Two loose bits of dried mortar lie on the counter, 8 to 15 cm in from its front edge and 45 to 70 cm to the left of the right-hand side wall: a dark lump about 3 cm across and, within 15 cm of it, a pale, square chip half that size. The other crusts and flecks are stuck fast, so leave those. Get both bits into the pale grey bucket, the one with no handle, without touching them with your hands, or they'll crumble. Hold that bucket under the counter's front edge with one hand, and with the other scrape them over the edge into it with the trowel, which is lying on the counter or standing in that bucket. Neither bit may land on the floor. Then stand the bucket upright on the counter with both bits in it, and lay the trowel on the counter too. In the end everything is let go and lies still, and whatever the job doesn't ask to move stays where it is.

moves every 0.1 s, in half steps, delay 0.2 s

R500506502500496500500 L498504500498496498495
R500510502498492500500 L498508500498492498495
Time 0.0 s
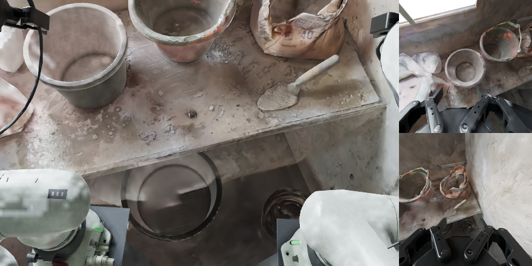C566 R596639364505586550600498493088e571596215 L414647373503590544600500493088e425595225

R497524507498482500500 L494518501495486495491
R496532511498474498500 L491526502493478493494
R497544514496468497500 L489534504492472490491
R497546514494464497500 L489536504490468490495
R497546516494462497500 L489540502490466490491
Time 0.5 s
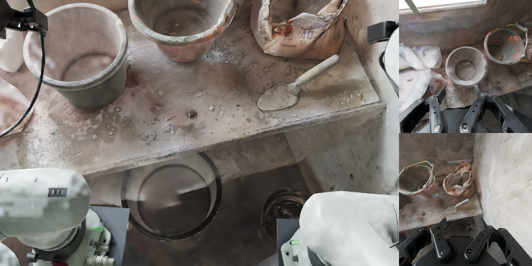C566 R595646366498587548599496512088e576594217 L412652373502592540599494509076e427593228

R497546518496462497500 L487538504490466490495
R497548516496462497500 L487538504490468490491
R497548514496462499500 L487538502490468488495
R497548514496462499500 L489538504490466488490
R499546516496462497500 L489536504490466488495
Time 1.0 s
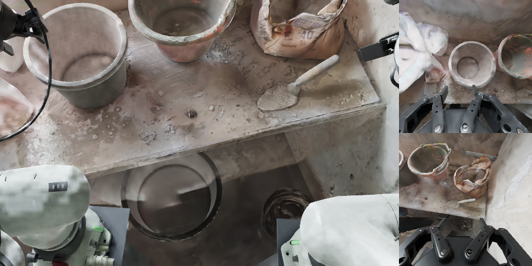C566 R594659369484590541589495546088e588588225 L409662373501595531590486540062e433586236

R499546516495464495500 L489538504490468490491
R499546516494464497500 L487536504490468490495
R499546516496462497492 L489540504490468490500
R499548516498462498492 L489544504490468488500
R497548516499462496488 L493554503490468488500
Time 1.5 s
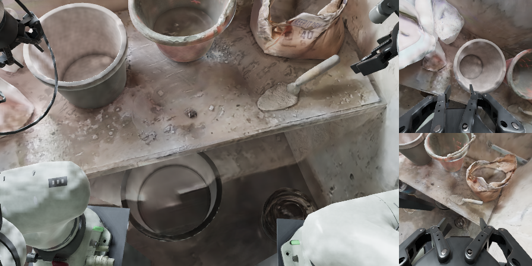C566 R593671372474592530567495574087e598582238 L406672373503598522572483567052e435580247

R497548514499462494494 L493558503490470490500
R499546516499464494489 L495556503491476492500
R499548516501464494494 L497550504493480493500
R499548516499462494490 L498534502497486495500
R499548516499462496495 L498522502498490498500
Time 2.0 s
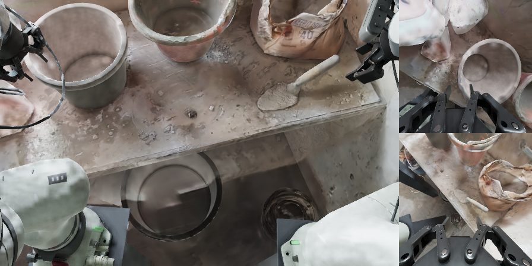C566 R592684376471594520537492593068e603578253 L405686373508599515551483584052e434574258

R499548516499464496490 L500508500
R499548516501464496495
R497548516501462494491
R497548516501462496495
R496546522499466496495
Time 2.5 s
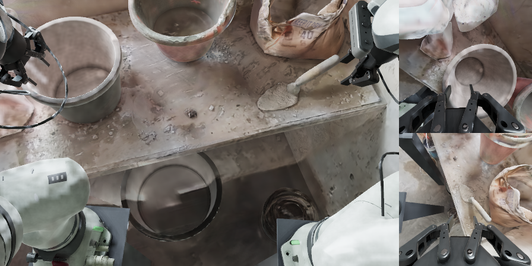C566 R591696379471595509502491600058e603574270 L405689373508599514547483587052e433573261

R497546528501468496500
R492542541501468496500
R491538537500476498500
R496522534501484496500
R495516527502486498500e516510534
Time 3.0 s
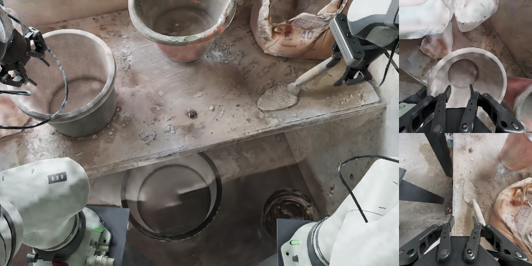C566 R589707386473596501472492596053e597573288 L405689373508599515547483587052e433573261

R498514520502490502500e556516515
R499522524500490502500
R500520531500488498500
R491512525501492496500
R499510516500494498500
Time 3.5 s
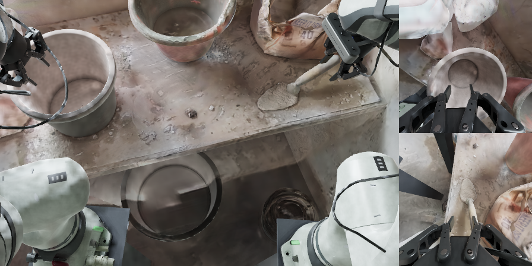C566 R588712393474597499461491592053e599576297 L405689373508599515547483587052e433573261

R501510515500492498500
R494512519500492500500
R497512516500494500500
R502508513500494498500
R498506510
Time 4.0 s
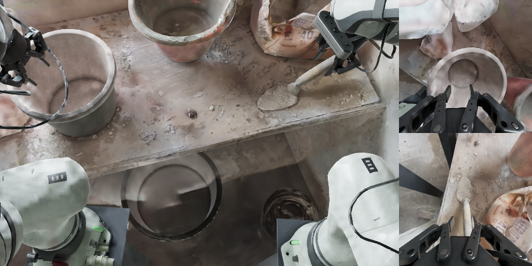C566 R587714397475597498455490589053e605579302 L405689373508599515547483587052e433573261

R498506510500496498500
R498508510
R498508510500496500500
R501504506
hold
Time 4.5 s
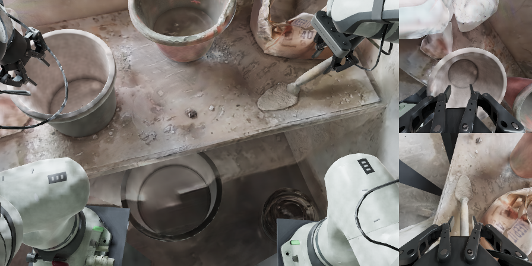C566 R586716399476597497452490587053e607581305 L405689373508599515547483587052e433573261

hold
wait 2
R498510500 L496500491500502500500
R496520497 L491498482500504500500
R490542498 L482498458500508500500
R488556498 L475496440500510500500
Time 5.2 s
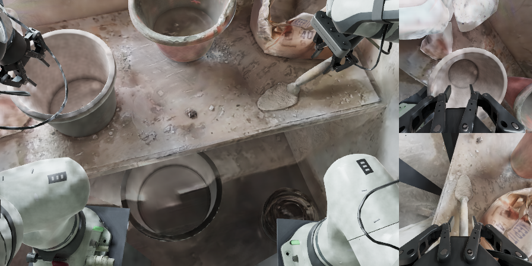C566 R586717399476597497451491587053e609583307 L404689372508599514548483586052e434574259

R486558499 L472496432500512500500
R489550502 L474496436500512500500
R495530503 L478504445500510500500
R496518501 L479512449500510500500
R500504502 L491534472500506500500
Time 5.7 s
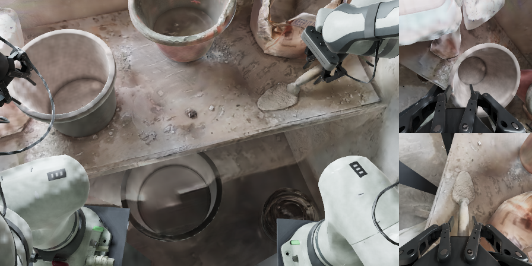C566 R583730398476597497451491587053e612588312 L397689357510599513556483581052e437578250

L498550489
L505558505
L506554509
L504532509
L503518505
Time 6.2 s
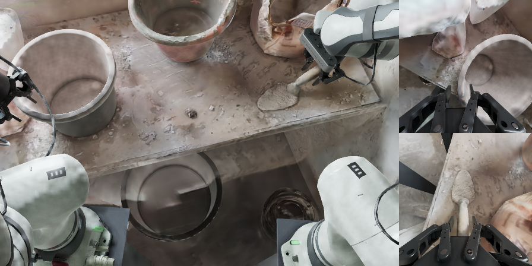C566 R583730399476597497451491587053e613588313 L397700354510599513559484579052e436578251

R500500500500500500460 L502504500500500500460
R500500500500500500460 L504502501500502500460
R500500500500500500460e509504498 L502500500500500500460
R500500500500500500461e509504498 L502500500500500500462
R500500500500500500470 L502500500500500500472
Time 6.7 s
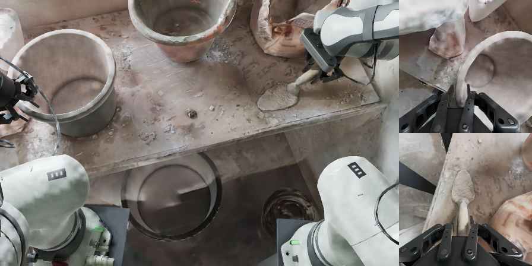C566 R583730399476597497451491587030e613589313 L397702355510599513559484579028e434576255

R500500500500500500476 L502500500500500500482
R500500500500498500476 L500500498500500500488
R500500500500498500476 L500500498500500500488
L500500498500500500488
hold
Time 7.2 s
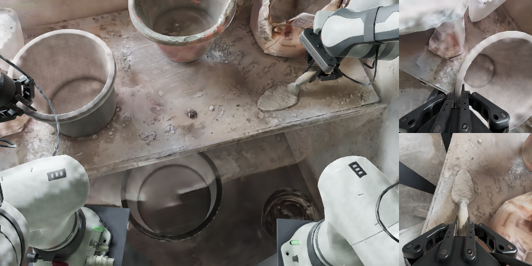C566 R583731399476597497451490587025e614589313 L397702355510599513559484579012e434576254

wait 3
R500488500 L500484500
R500478500 L500466500
R500456498 L500450502
R498444498 L497446506
R496456497 L497466507
R496476497 L499486506
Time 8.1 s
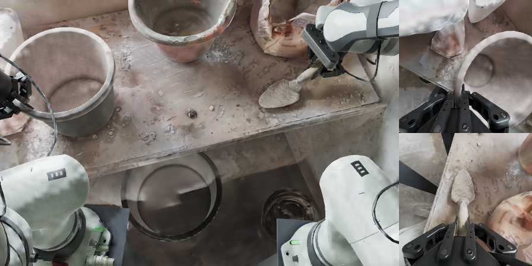C566 R583723399476597497451490587025e613587310 L397696354510599513559484579012e436578250

R496488497 L498496508
R498486498 L498494510
R498490498 L498492510
R496496499 L498492510
L499496506
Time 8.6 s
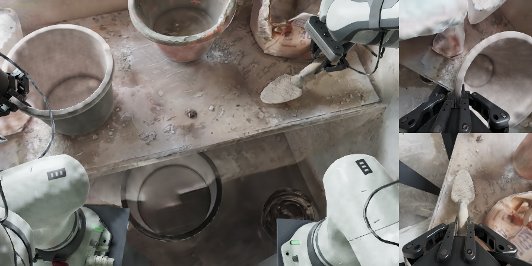C566 R583719399476597497451491587025e610584307 L397694354509599512559484579012e437579248

hold
hold
hold
hold
hold
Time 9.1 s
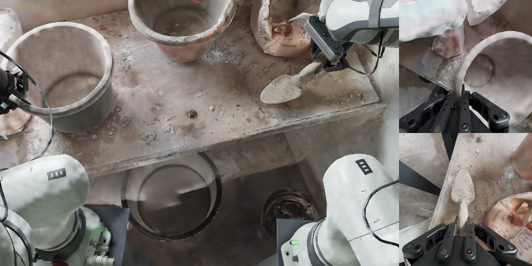C566 R583719399476597497451491587025e610583307 L397694355510599513559484579012e437579248

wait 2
R492500500 L508498502500496500490
R485500501502502500490 L516498503500492498490
R466500506506502501490 L534496504502482498490
R456498506510502502490 L548498505502476498490
R439498509511502504490 L564496506502470500490
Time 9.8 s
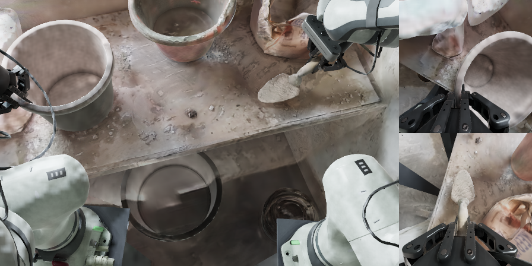C566 R580719400475597499451489587025e609583307 L400693355510599514553483583012e441581247

R435498510511504504490 L569496509500466500490
R431498511513504505490 L570494507500464502490
R431498511513502505490 L565494500502464502490e699610502
R433498510513502505490 L568494497502462502490e665632479
R433498511513504505490 L576494496502462500490e596622455
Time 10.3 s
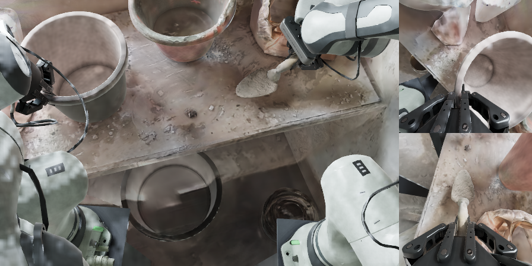C566 R563719403472595510454477585025e605582309 L416692357506598516527483595012e457592242

R439498511512504502490 L574494496502464502490
R448500508508502502490e493506515 L568492495502466500490
R468498508e500506510 L567496490500468500490e481554441
R480500506504502503490 L564496486500468500490
R493500505 L561496481500470502490
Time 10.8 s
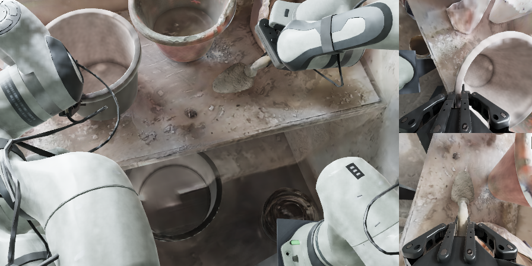C566 R548718405470594519456469584025e602582312 L435691356500598518496482598012e474616231

R494500501 L563496478502472502490
L561496477502472502490
L559498477502474502490
L559500477502476502490
L559498479502478500490e459516470
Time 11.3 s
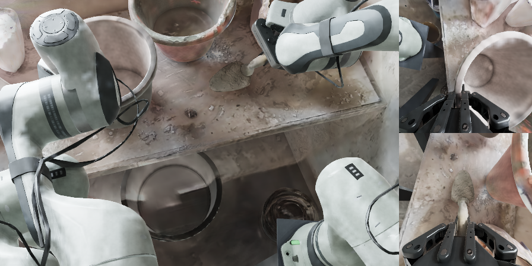C566 R548718405469593520456468584025e602583313 L452691350496599517472483594012e467628220

L557498476502484502490e452504473
L558500474502490502490
L557500476502490502490
L554502474502492500490e461498482
L552500471e458488484
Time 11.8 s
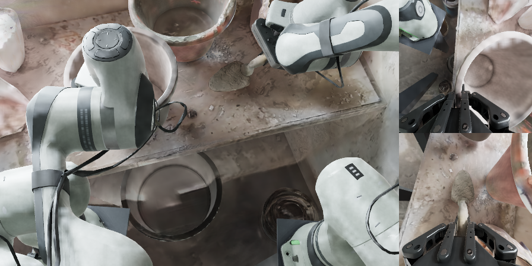C566 R548718405469593520457468584025e602583313 L470691343494599516460483590012e458632213

L553500469
L552498465
L550500465504500503490
L548498462e459490490
L548498460504502503490e455480491
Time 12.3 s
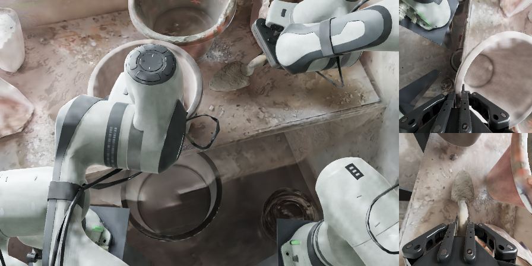C566 R548718405469593520457468584025e603583313 L485692333494599516460483590012e449632210

L546498460
L546498464502502502490
L545498466502502502490
L546496462502502500490e478490498
L537496456504504501490e462488495
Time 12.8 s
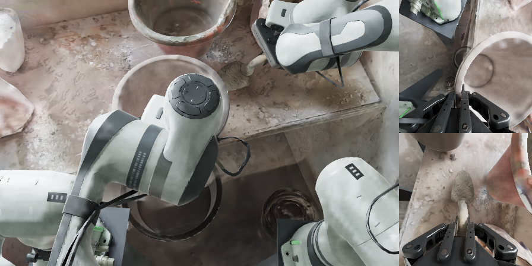C566 R548718405469593520457468584025e603583313 L499693322494599516464483592012e441630208

L532498449502506500490
L519496445502508500490
L513496441502508500490
L509494443504508501490
R494500499 L505496440504510501490e435500498
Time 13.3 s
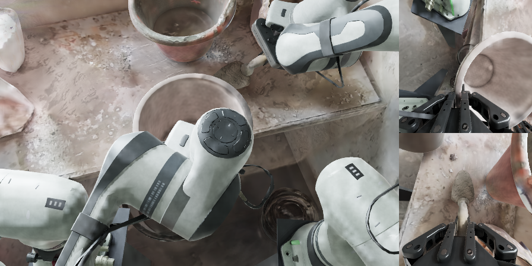C566 R548718405469593520457468584025e602583313 L508693307496599516471484594012e431630207

R490500498 L508496438504510501490e438492502
R489502496 L509494441502508500490
R477502494 L509496445504508501490
R463502491 L507502451504508501490
R445502489 L506518460504506501490
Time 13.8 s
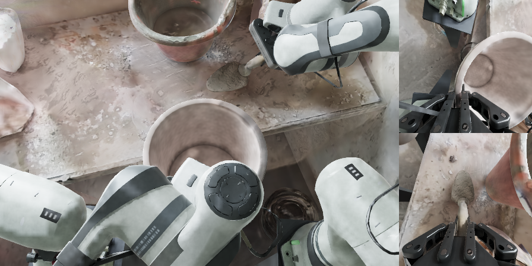C566 R545718404469593520457468584025e601583313 L512693289497599517482483597012e418631206

R441502487 L502530470502504500490
R439502486 L500550492
R438502486 L499562504
R441502489 L498564508
R441502489 L499562504e498500500
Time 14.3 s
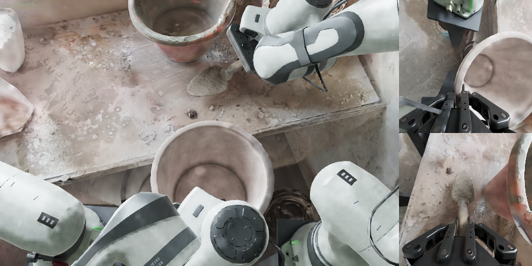C566 R529718401469593519456468584025e593582316 L513704281497599517486483598012e413634206

R443502491 L501562504e502498500
R441502489 L499566506
R449502490 L498564510
R458502494e486506511 L500562510
R474500499e500508512 L501564506
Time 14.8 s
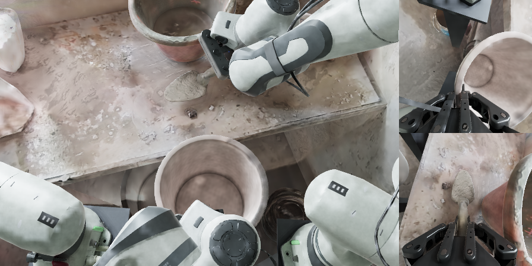C566 R511719396469593519456468584025e585582319 L513724280497599517486483598012e415637205

R484502501 L503564507
R496500501 L502566509
L502564511
L502564509e523512496
Re513504505 L502562509e525510499
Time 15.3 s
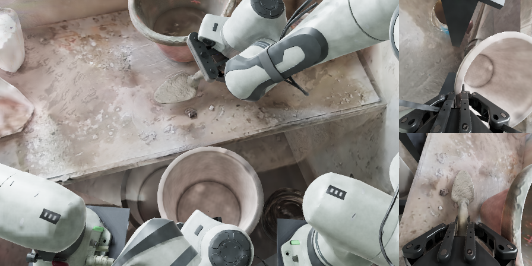C566 R508719396469593519457468584025e584583321 L513740280497599516486484598012e419641204

Re515506505 L502564509
L502562511
L505558517
R496498499 L506554520e535516501
L508540532e544506502
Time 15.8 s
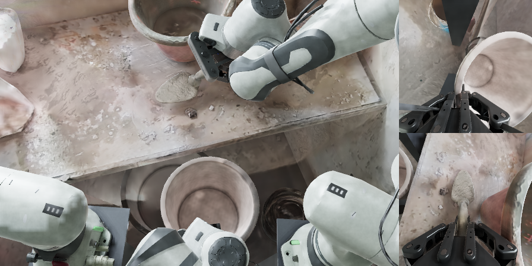C566 R508719396469593519457468584025e586584321 L513758280497599516486483598012e427646204

Re519508508 L510526543
Re521508508 L512504565
L512496576
L511492571e561494512
R496498499 L508490542e547476511
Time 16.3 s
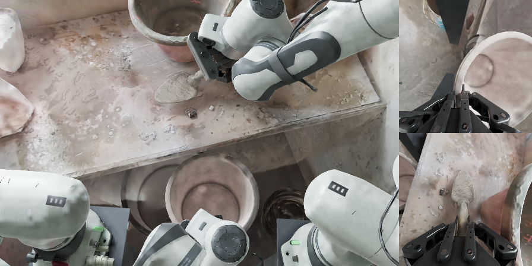C566 R509719396469593520457468584025e587584322 L515766291497599517486483597012e438650205

L508490534
L503490535
Re517508507 L502490543
Re517508507 L503490535e531486510
L505488527e529476510
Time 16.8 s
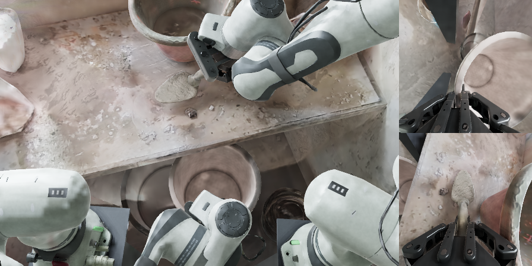C566 R508719396469593520456468584025e587585322 L517766300497599517486483597012e448649207

L501488525
R496500497 L500490522
L499492516
L501490516
Re515506505 L502490523e517486507
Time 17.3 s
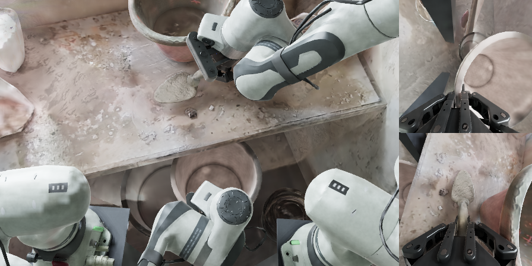C566 R508719396469593520457468584025e589586323 L518765304498599516486483598012e454648209

Re515508505 L501490525e519484508
L501490516
L498490508
R496498499 L495490505
L495490507
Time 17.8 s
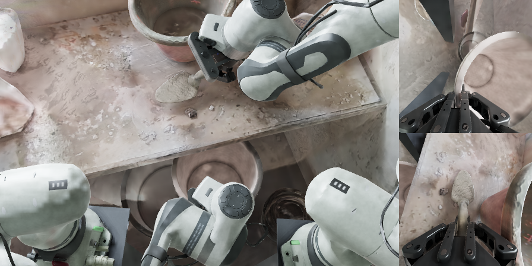C566 R508719396469593520457468584025e591586323 L519765306498599516486484598012e457647210

L494490509
L497492506
L500496502
hold
hold
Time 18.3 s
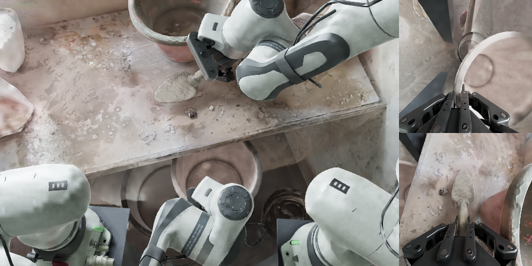C566 R508719396469593520457468584025e591586323 L518764307497598518486482597012e456647210

hold
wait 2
R500510500
R500520500
R500534500500500498490
R498540502
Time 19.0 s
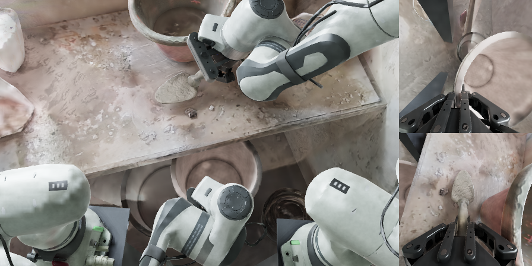C566 R509721396469593519456468584025e590587324 L518764307497598518486482597012e456647210

R503530486501500496490e497512516
R507518473499500496490e509506504
R520508457495502493490
R521506443493502495490
R519504432491500494490
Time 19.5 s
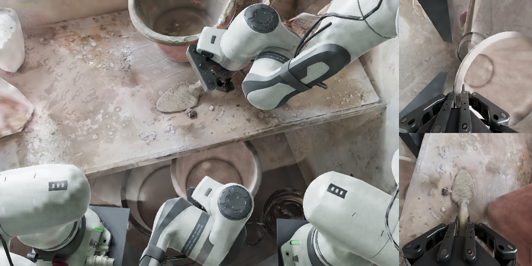C566 R510728391472594518456471585025e590589326 L518764307497598518486482597012e456647210

R518502436493500495490e515484474
R521502443493500495490e519488477
R519502445495502495490
R517502444
R514500446
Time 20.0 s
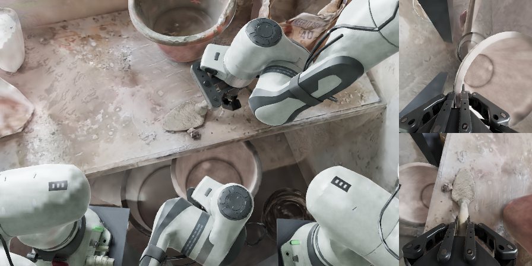C566 R515729376477597512455478587025e591585320 L518764307497598518486482597012e456647210

R515500452500500498490
R516500458
R508484477
R503470493
R506458522
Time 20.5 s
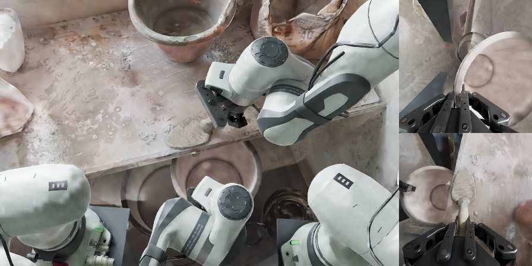C566 R518728364478597512455479587025e590580313 L518764307497598518486482597012e456647210

R510458534504500501490
R513470551507500503490
R519488559507500503490e522512512
R518498565507498503490e519516526
R518498567509498504490
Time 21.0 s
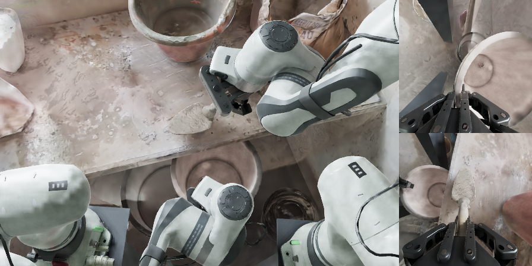C566 R521720374477596517456474586025e595579309 L518764307497598518486482597012e456647210

R518500565509500504490
R514498556509500504490
R511500539506500503490
R508500530506498501490
R507500528
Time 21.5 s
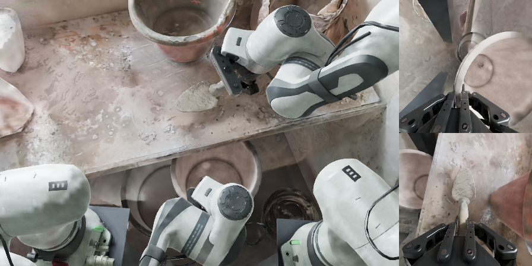C566 R525719390474593524456466583025e598582314 L518764307497598518486482597012e456647210

R506498530504500503490e511512514
R506500523
R507502518504500503490
R504500513
R502498513
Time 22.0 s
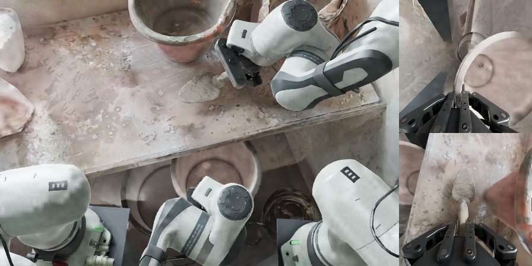C566 R527719395473592526457464583025e600584316 L518764307497598518486482597012e456647210

R504500513502500498490
R505500517
R502502513502498500490e507508507
R500500508
hold
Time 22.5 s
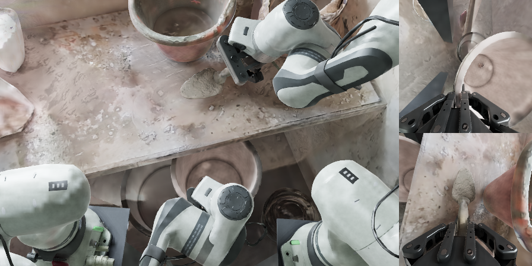C566 R528718399473592528457462582025e600585317 L518764307497598518486482597012e456647210

hold
hold
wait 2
R500510500
R500518500
R500532498499500496490
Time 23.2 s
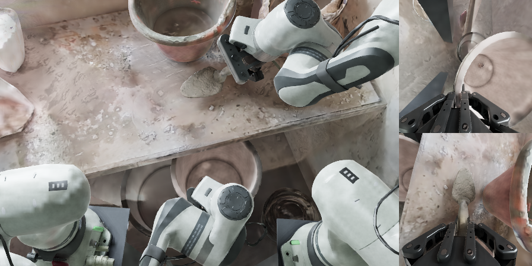C566 R528719399473592528456462581025e600586318 L518764307497598518486482597012e456647210

R500540500
R503532486501502494490
R507518475503502494490
R515504454505504495490
R517502442503504494490
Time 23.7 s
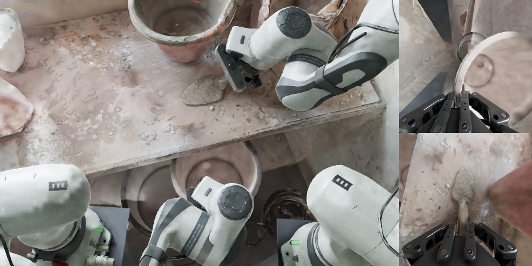C566 R529726395477593529455463582025e595585320 L518764307497598518486482597012e456647210

R520504437503502494490e484478468
R522502441503502493490e494480468
R521500443503504494490
R520500441503504494490
R515498444503502494490
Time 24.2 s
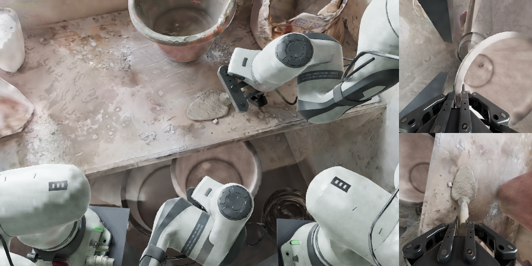C566 R534727382482593532455463582025e589580314 L518764307497598518486482597012e456647210

R515500454503502494490
R512500468
R509500473501502496490
R506500477
R507502475e495494485
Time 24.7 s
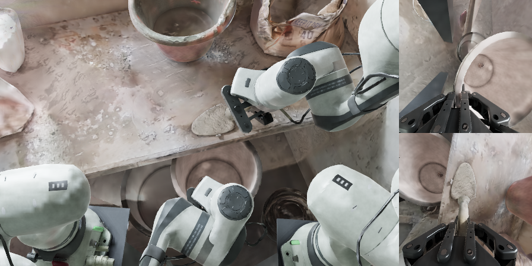C566 R537726372487593534455464582025e584576307 L518764307497598518486482597012e456647210

R506500481502500498490
R509500485
R504500491
R502500488
R505500487500502498490
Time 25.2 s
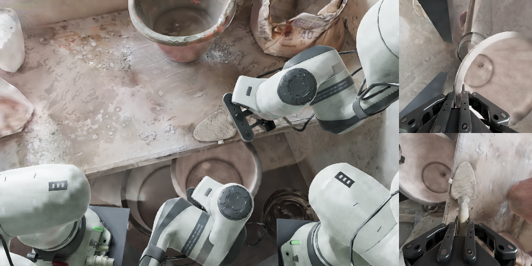C566 R538726368488593535455463581025e582575304 L518764307497598518486482597012e456647210

R505500485
R502500490
R501502496
hold
hold
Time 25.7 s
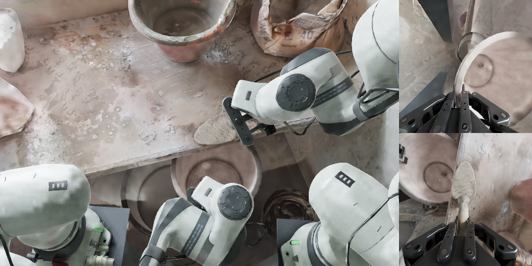C566 R538726366490593536455464582025e580574302 L518764307497598518486482597012e456647210

hold
hold
R505490505 L500500492
R508480514498502500490 L497500483
R515470529492506500490 L493500460
R521474539489510502490 L488500447
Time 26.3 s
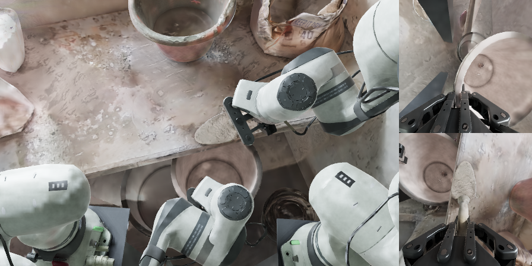C566 R539725367490593536456464582025e579574301 L519764306497598517486482597012e454646209

R519482526487508502490 L491498464
R531498543486514499490e469494480 L489498461
R524500533486512497490e453494471 L494500480
R519496520484508499490e444494463 L497500485
R531498528473514501490e465498481 L493500474
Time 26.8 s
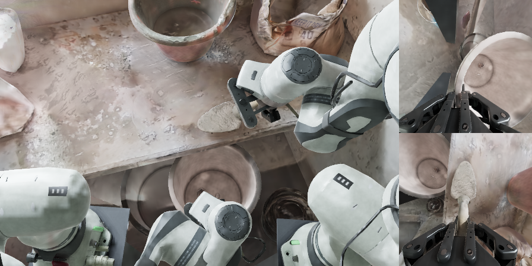C566 R542722373492595530461469587025e574572297 L517765295497598517486483597012e447643207

R547502540465520503490e496502509 L487500449
R552510549456526506490e532512545 L486500422
R534524543457522510490e560522571 L485476438504500499490
R515528540474512509490 L485458462
R504530511496506499490 L491436484e466440508
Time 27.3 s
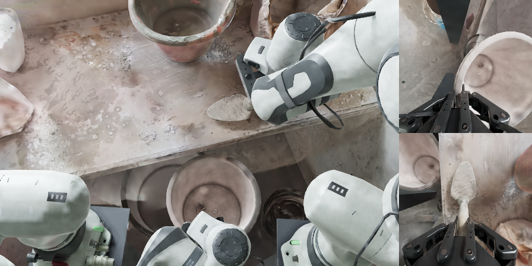C566 R550724382493600507475491596025e575573300 L515764283498598518486482597012e439638206

R496522491 L494428489e473434511
R497510504 L492426498
R504512503e524510515 L492428498
R499508504e526510513 L493428497
R499502504 L494426499
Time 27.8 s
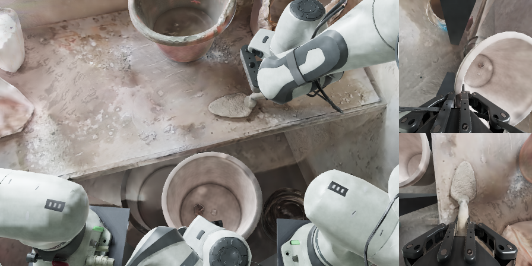C566 R551730384494600505477493597025e583577310 L514745280498598519486481597012e429625208

L494450501
R496498499500500500528 L494450501
R500498500500500500528 L498442502
R502498500500500500528 L497422504
R498500498498500500519 L494448499e467502502
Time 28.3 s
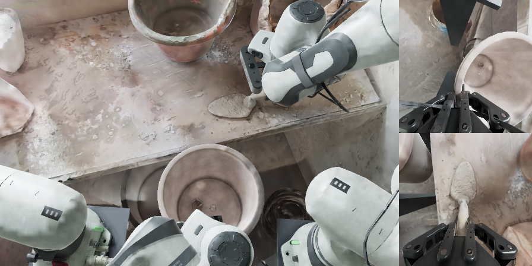C566 R551730384493600506477493597033e586578311 L514731281498598519486481597012e422620210

R500502498498500500510 L494452501e470512496
L499442504
L499422504
L496446499
Re512502502 L496450501e483520495
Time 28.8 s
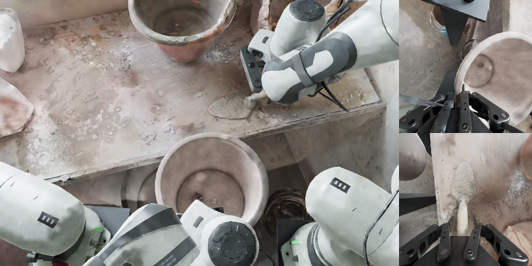C566 R551730384494600505477494597053e586578311 L513715282498598519486481597013e414619210

Re512502502 L497442504e486530489
L499422504
L498448500
R498486498 L498454512500496502490
R502472498 L495446524e514520489
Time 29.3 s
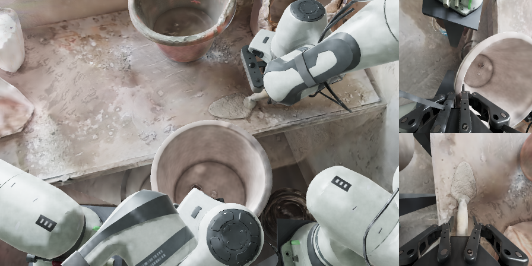C566 R551730384493600505477494597053e586578311 L513701283498598518486482597013e411622210

R505476497 L498450520e515530487
R513462496 L497474526502494500490
R520446500 L495496538502490500490
R526442501 L496492540500492500490
R521452496 L498492540500494500490e536512493
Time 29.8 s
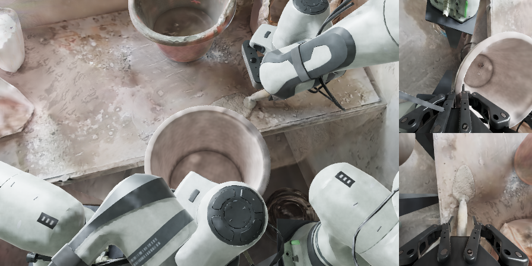C566 R554721385493600505478493597053e581575304 L511693290496598518480481596013e414624209

R515474497 L501496518e522520492
R532462502 L497498526502496500490
R532452504e418502452 L498500534502494500490
R542438506e417506443 L494500550500490500490
R540440504 L493498556500490500490
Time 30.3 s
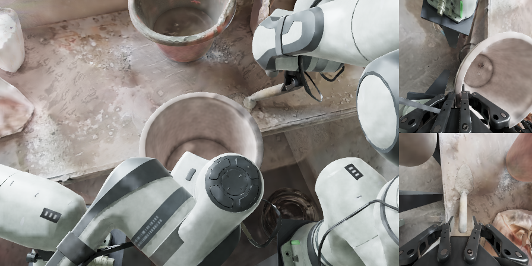C566 R560710385493600506478493597053e565572290 L509692298495598518474481595013e421625208

R536456503 L496496544500492500490e543506500
R532468502 L493496548502490500490e545508500
R520474500 L491498557502488500490
R511486498 L483500566502488500490
R505496497 L476502563500490500490
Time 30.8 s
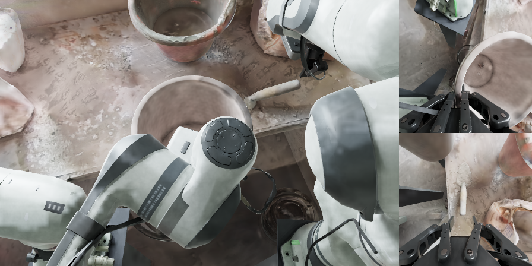C566 R568698387493600505477493597053e554572282 L507692312494598518464481591013e432624208

R503506496 L464502550500492500490
R502504498 L456502547500494500490
R504504499 L452502546502494500490
R504504499 L452504548502492500490
R504504501 L452502548502492500490
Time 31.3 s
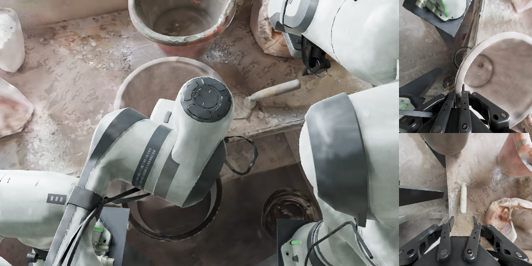C566 R568697386493600505477494597053e553573281 L496694326492598517457482588013e442622211

R502502500 L452502546500494500490
L454502546500494500490
L459502543500494500490e540498514
L474500530e531506508
L483506523502498500490
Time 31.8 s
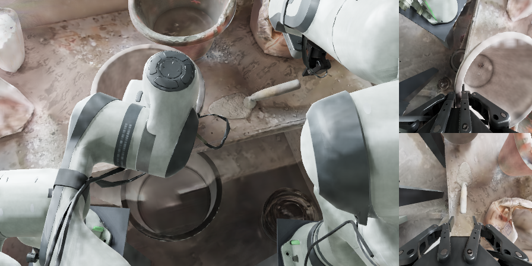C566 R568698386493600505477494597053e554573282 L483695337491598516450482585013e448621213

L486512518502496500490
L482514521
L491514517
L500514510
L503516505
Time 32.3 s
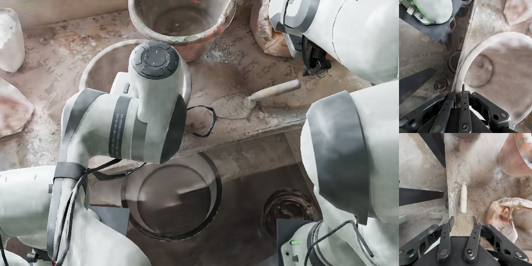C566 R568698386494600505477494597053e554573282 L478698342490598516448482584013e454620215

L501514504
L501512504e511514498
L503512505e511516498
L503512505
L503506505
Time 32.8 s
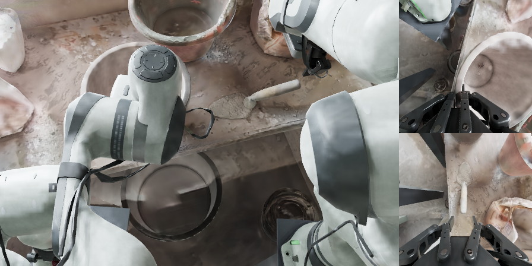C566 R568698386494600505477494597053e553573281 L478702342490598515448482584013e455620216

L504502503
hold
hold
hold
hold
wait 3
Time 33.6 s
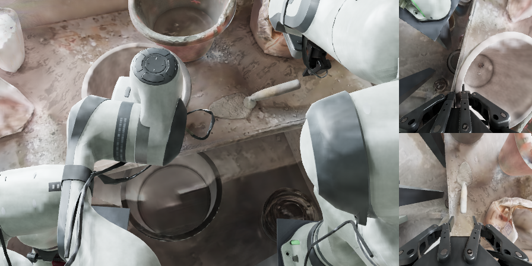C566 R568698386494600505477494597053e553573281 L478703342490598516448481584012e456621216

L500498502500498500540
L500498502500498500540
L500498500500500500538
L499504494498500500529
L499502496498500500519
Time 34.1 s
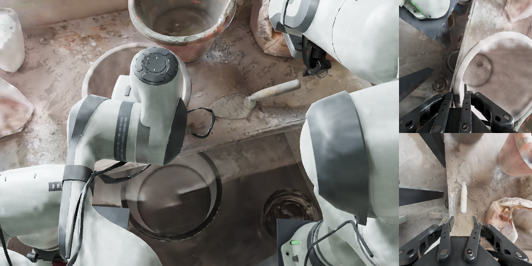C566 R568698386494600505477494597053e553573281 L479702343490598517448481583033e456622216

L499502496498500500510
hold
hold
hold
hold
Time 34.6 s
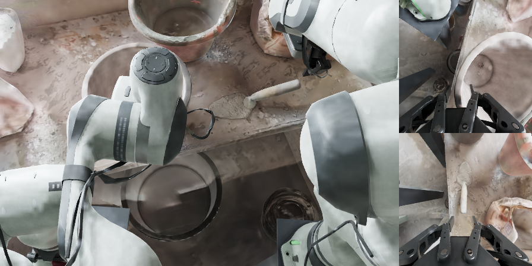C566 R568698386494600505477494597053e553573281 L478702343490598516448481584053e456622216

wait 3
L502486498
L503470496
L504438501
L504418509
L500412531
L496418550
L495444546
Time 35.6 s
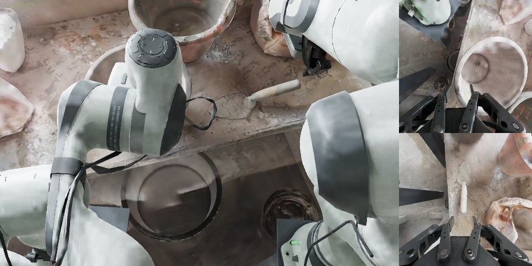C566 R568698386494600505477494597053e553573281 L479687345491598517448481584053e457620217

L498464530
L500488508
Le505510497
Le505512497
hold
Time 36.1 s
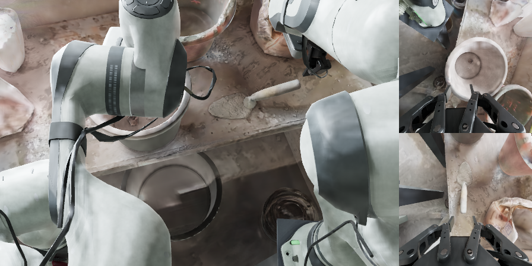C566 R568698386494600505477494597053e553573281 L478679352490598516448482584053e464616223

hold
hold
hold
hold
hold
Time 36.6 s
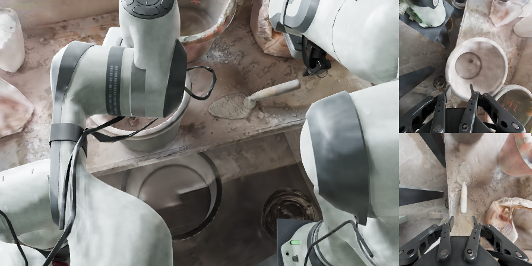C566 R568698386494600505477494597053e553573281 L478679352490598516448481584053e464617223

hold
hold
hold
hold
hold
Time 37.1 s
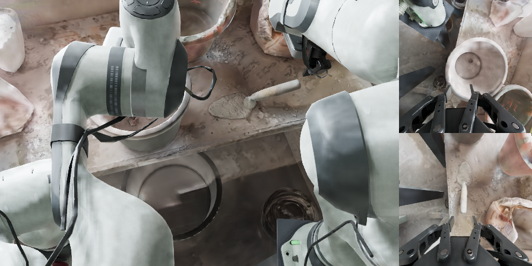C566 R568698386494600505477494597053e553573281 L478679352490598516448481584052e464617223

hold
hold
hold
hold
hold
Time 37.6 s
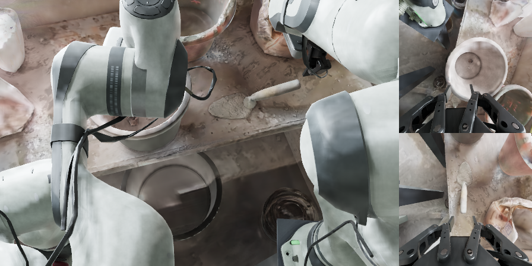C566 R568698386494600505477494597053e553573281 L478679352490598516448481584052e464617223

hold
hold
hold
hold
hold
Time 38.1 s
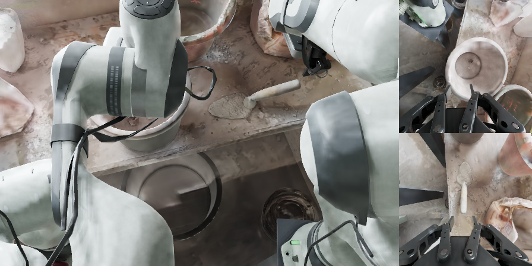C566 R568698386494600505477494597053e553573281 L478679352490598516448481584052e464617223

done
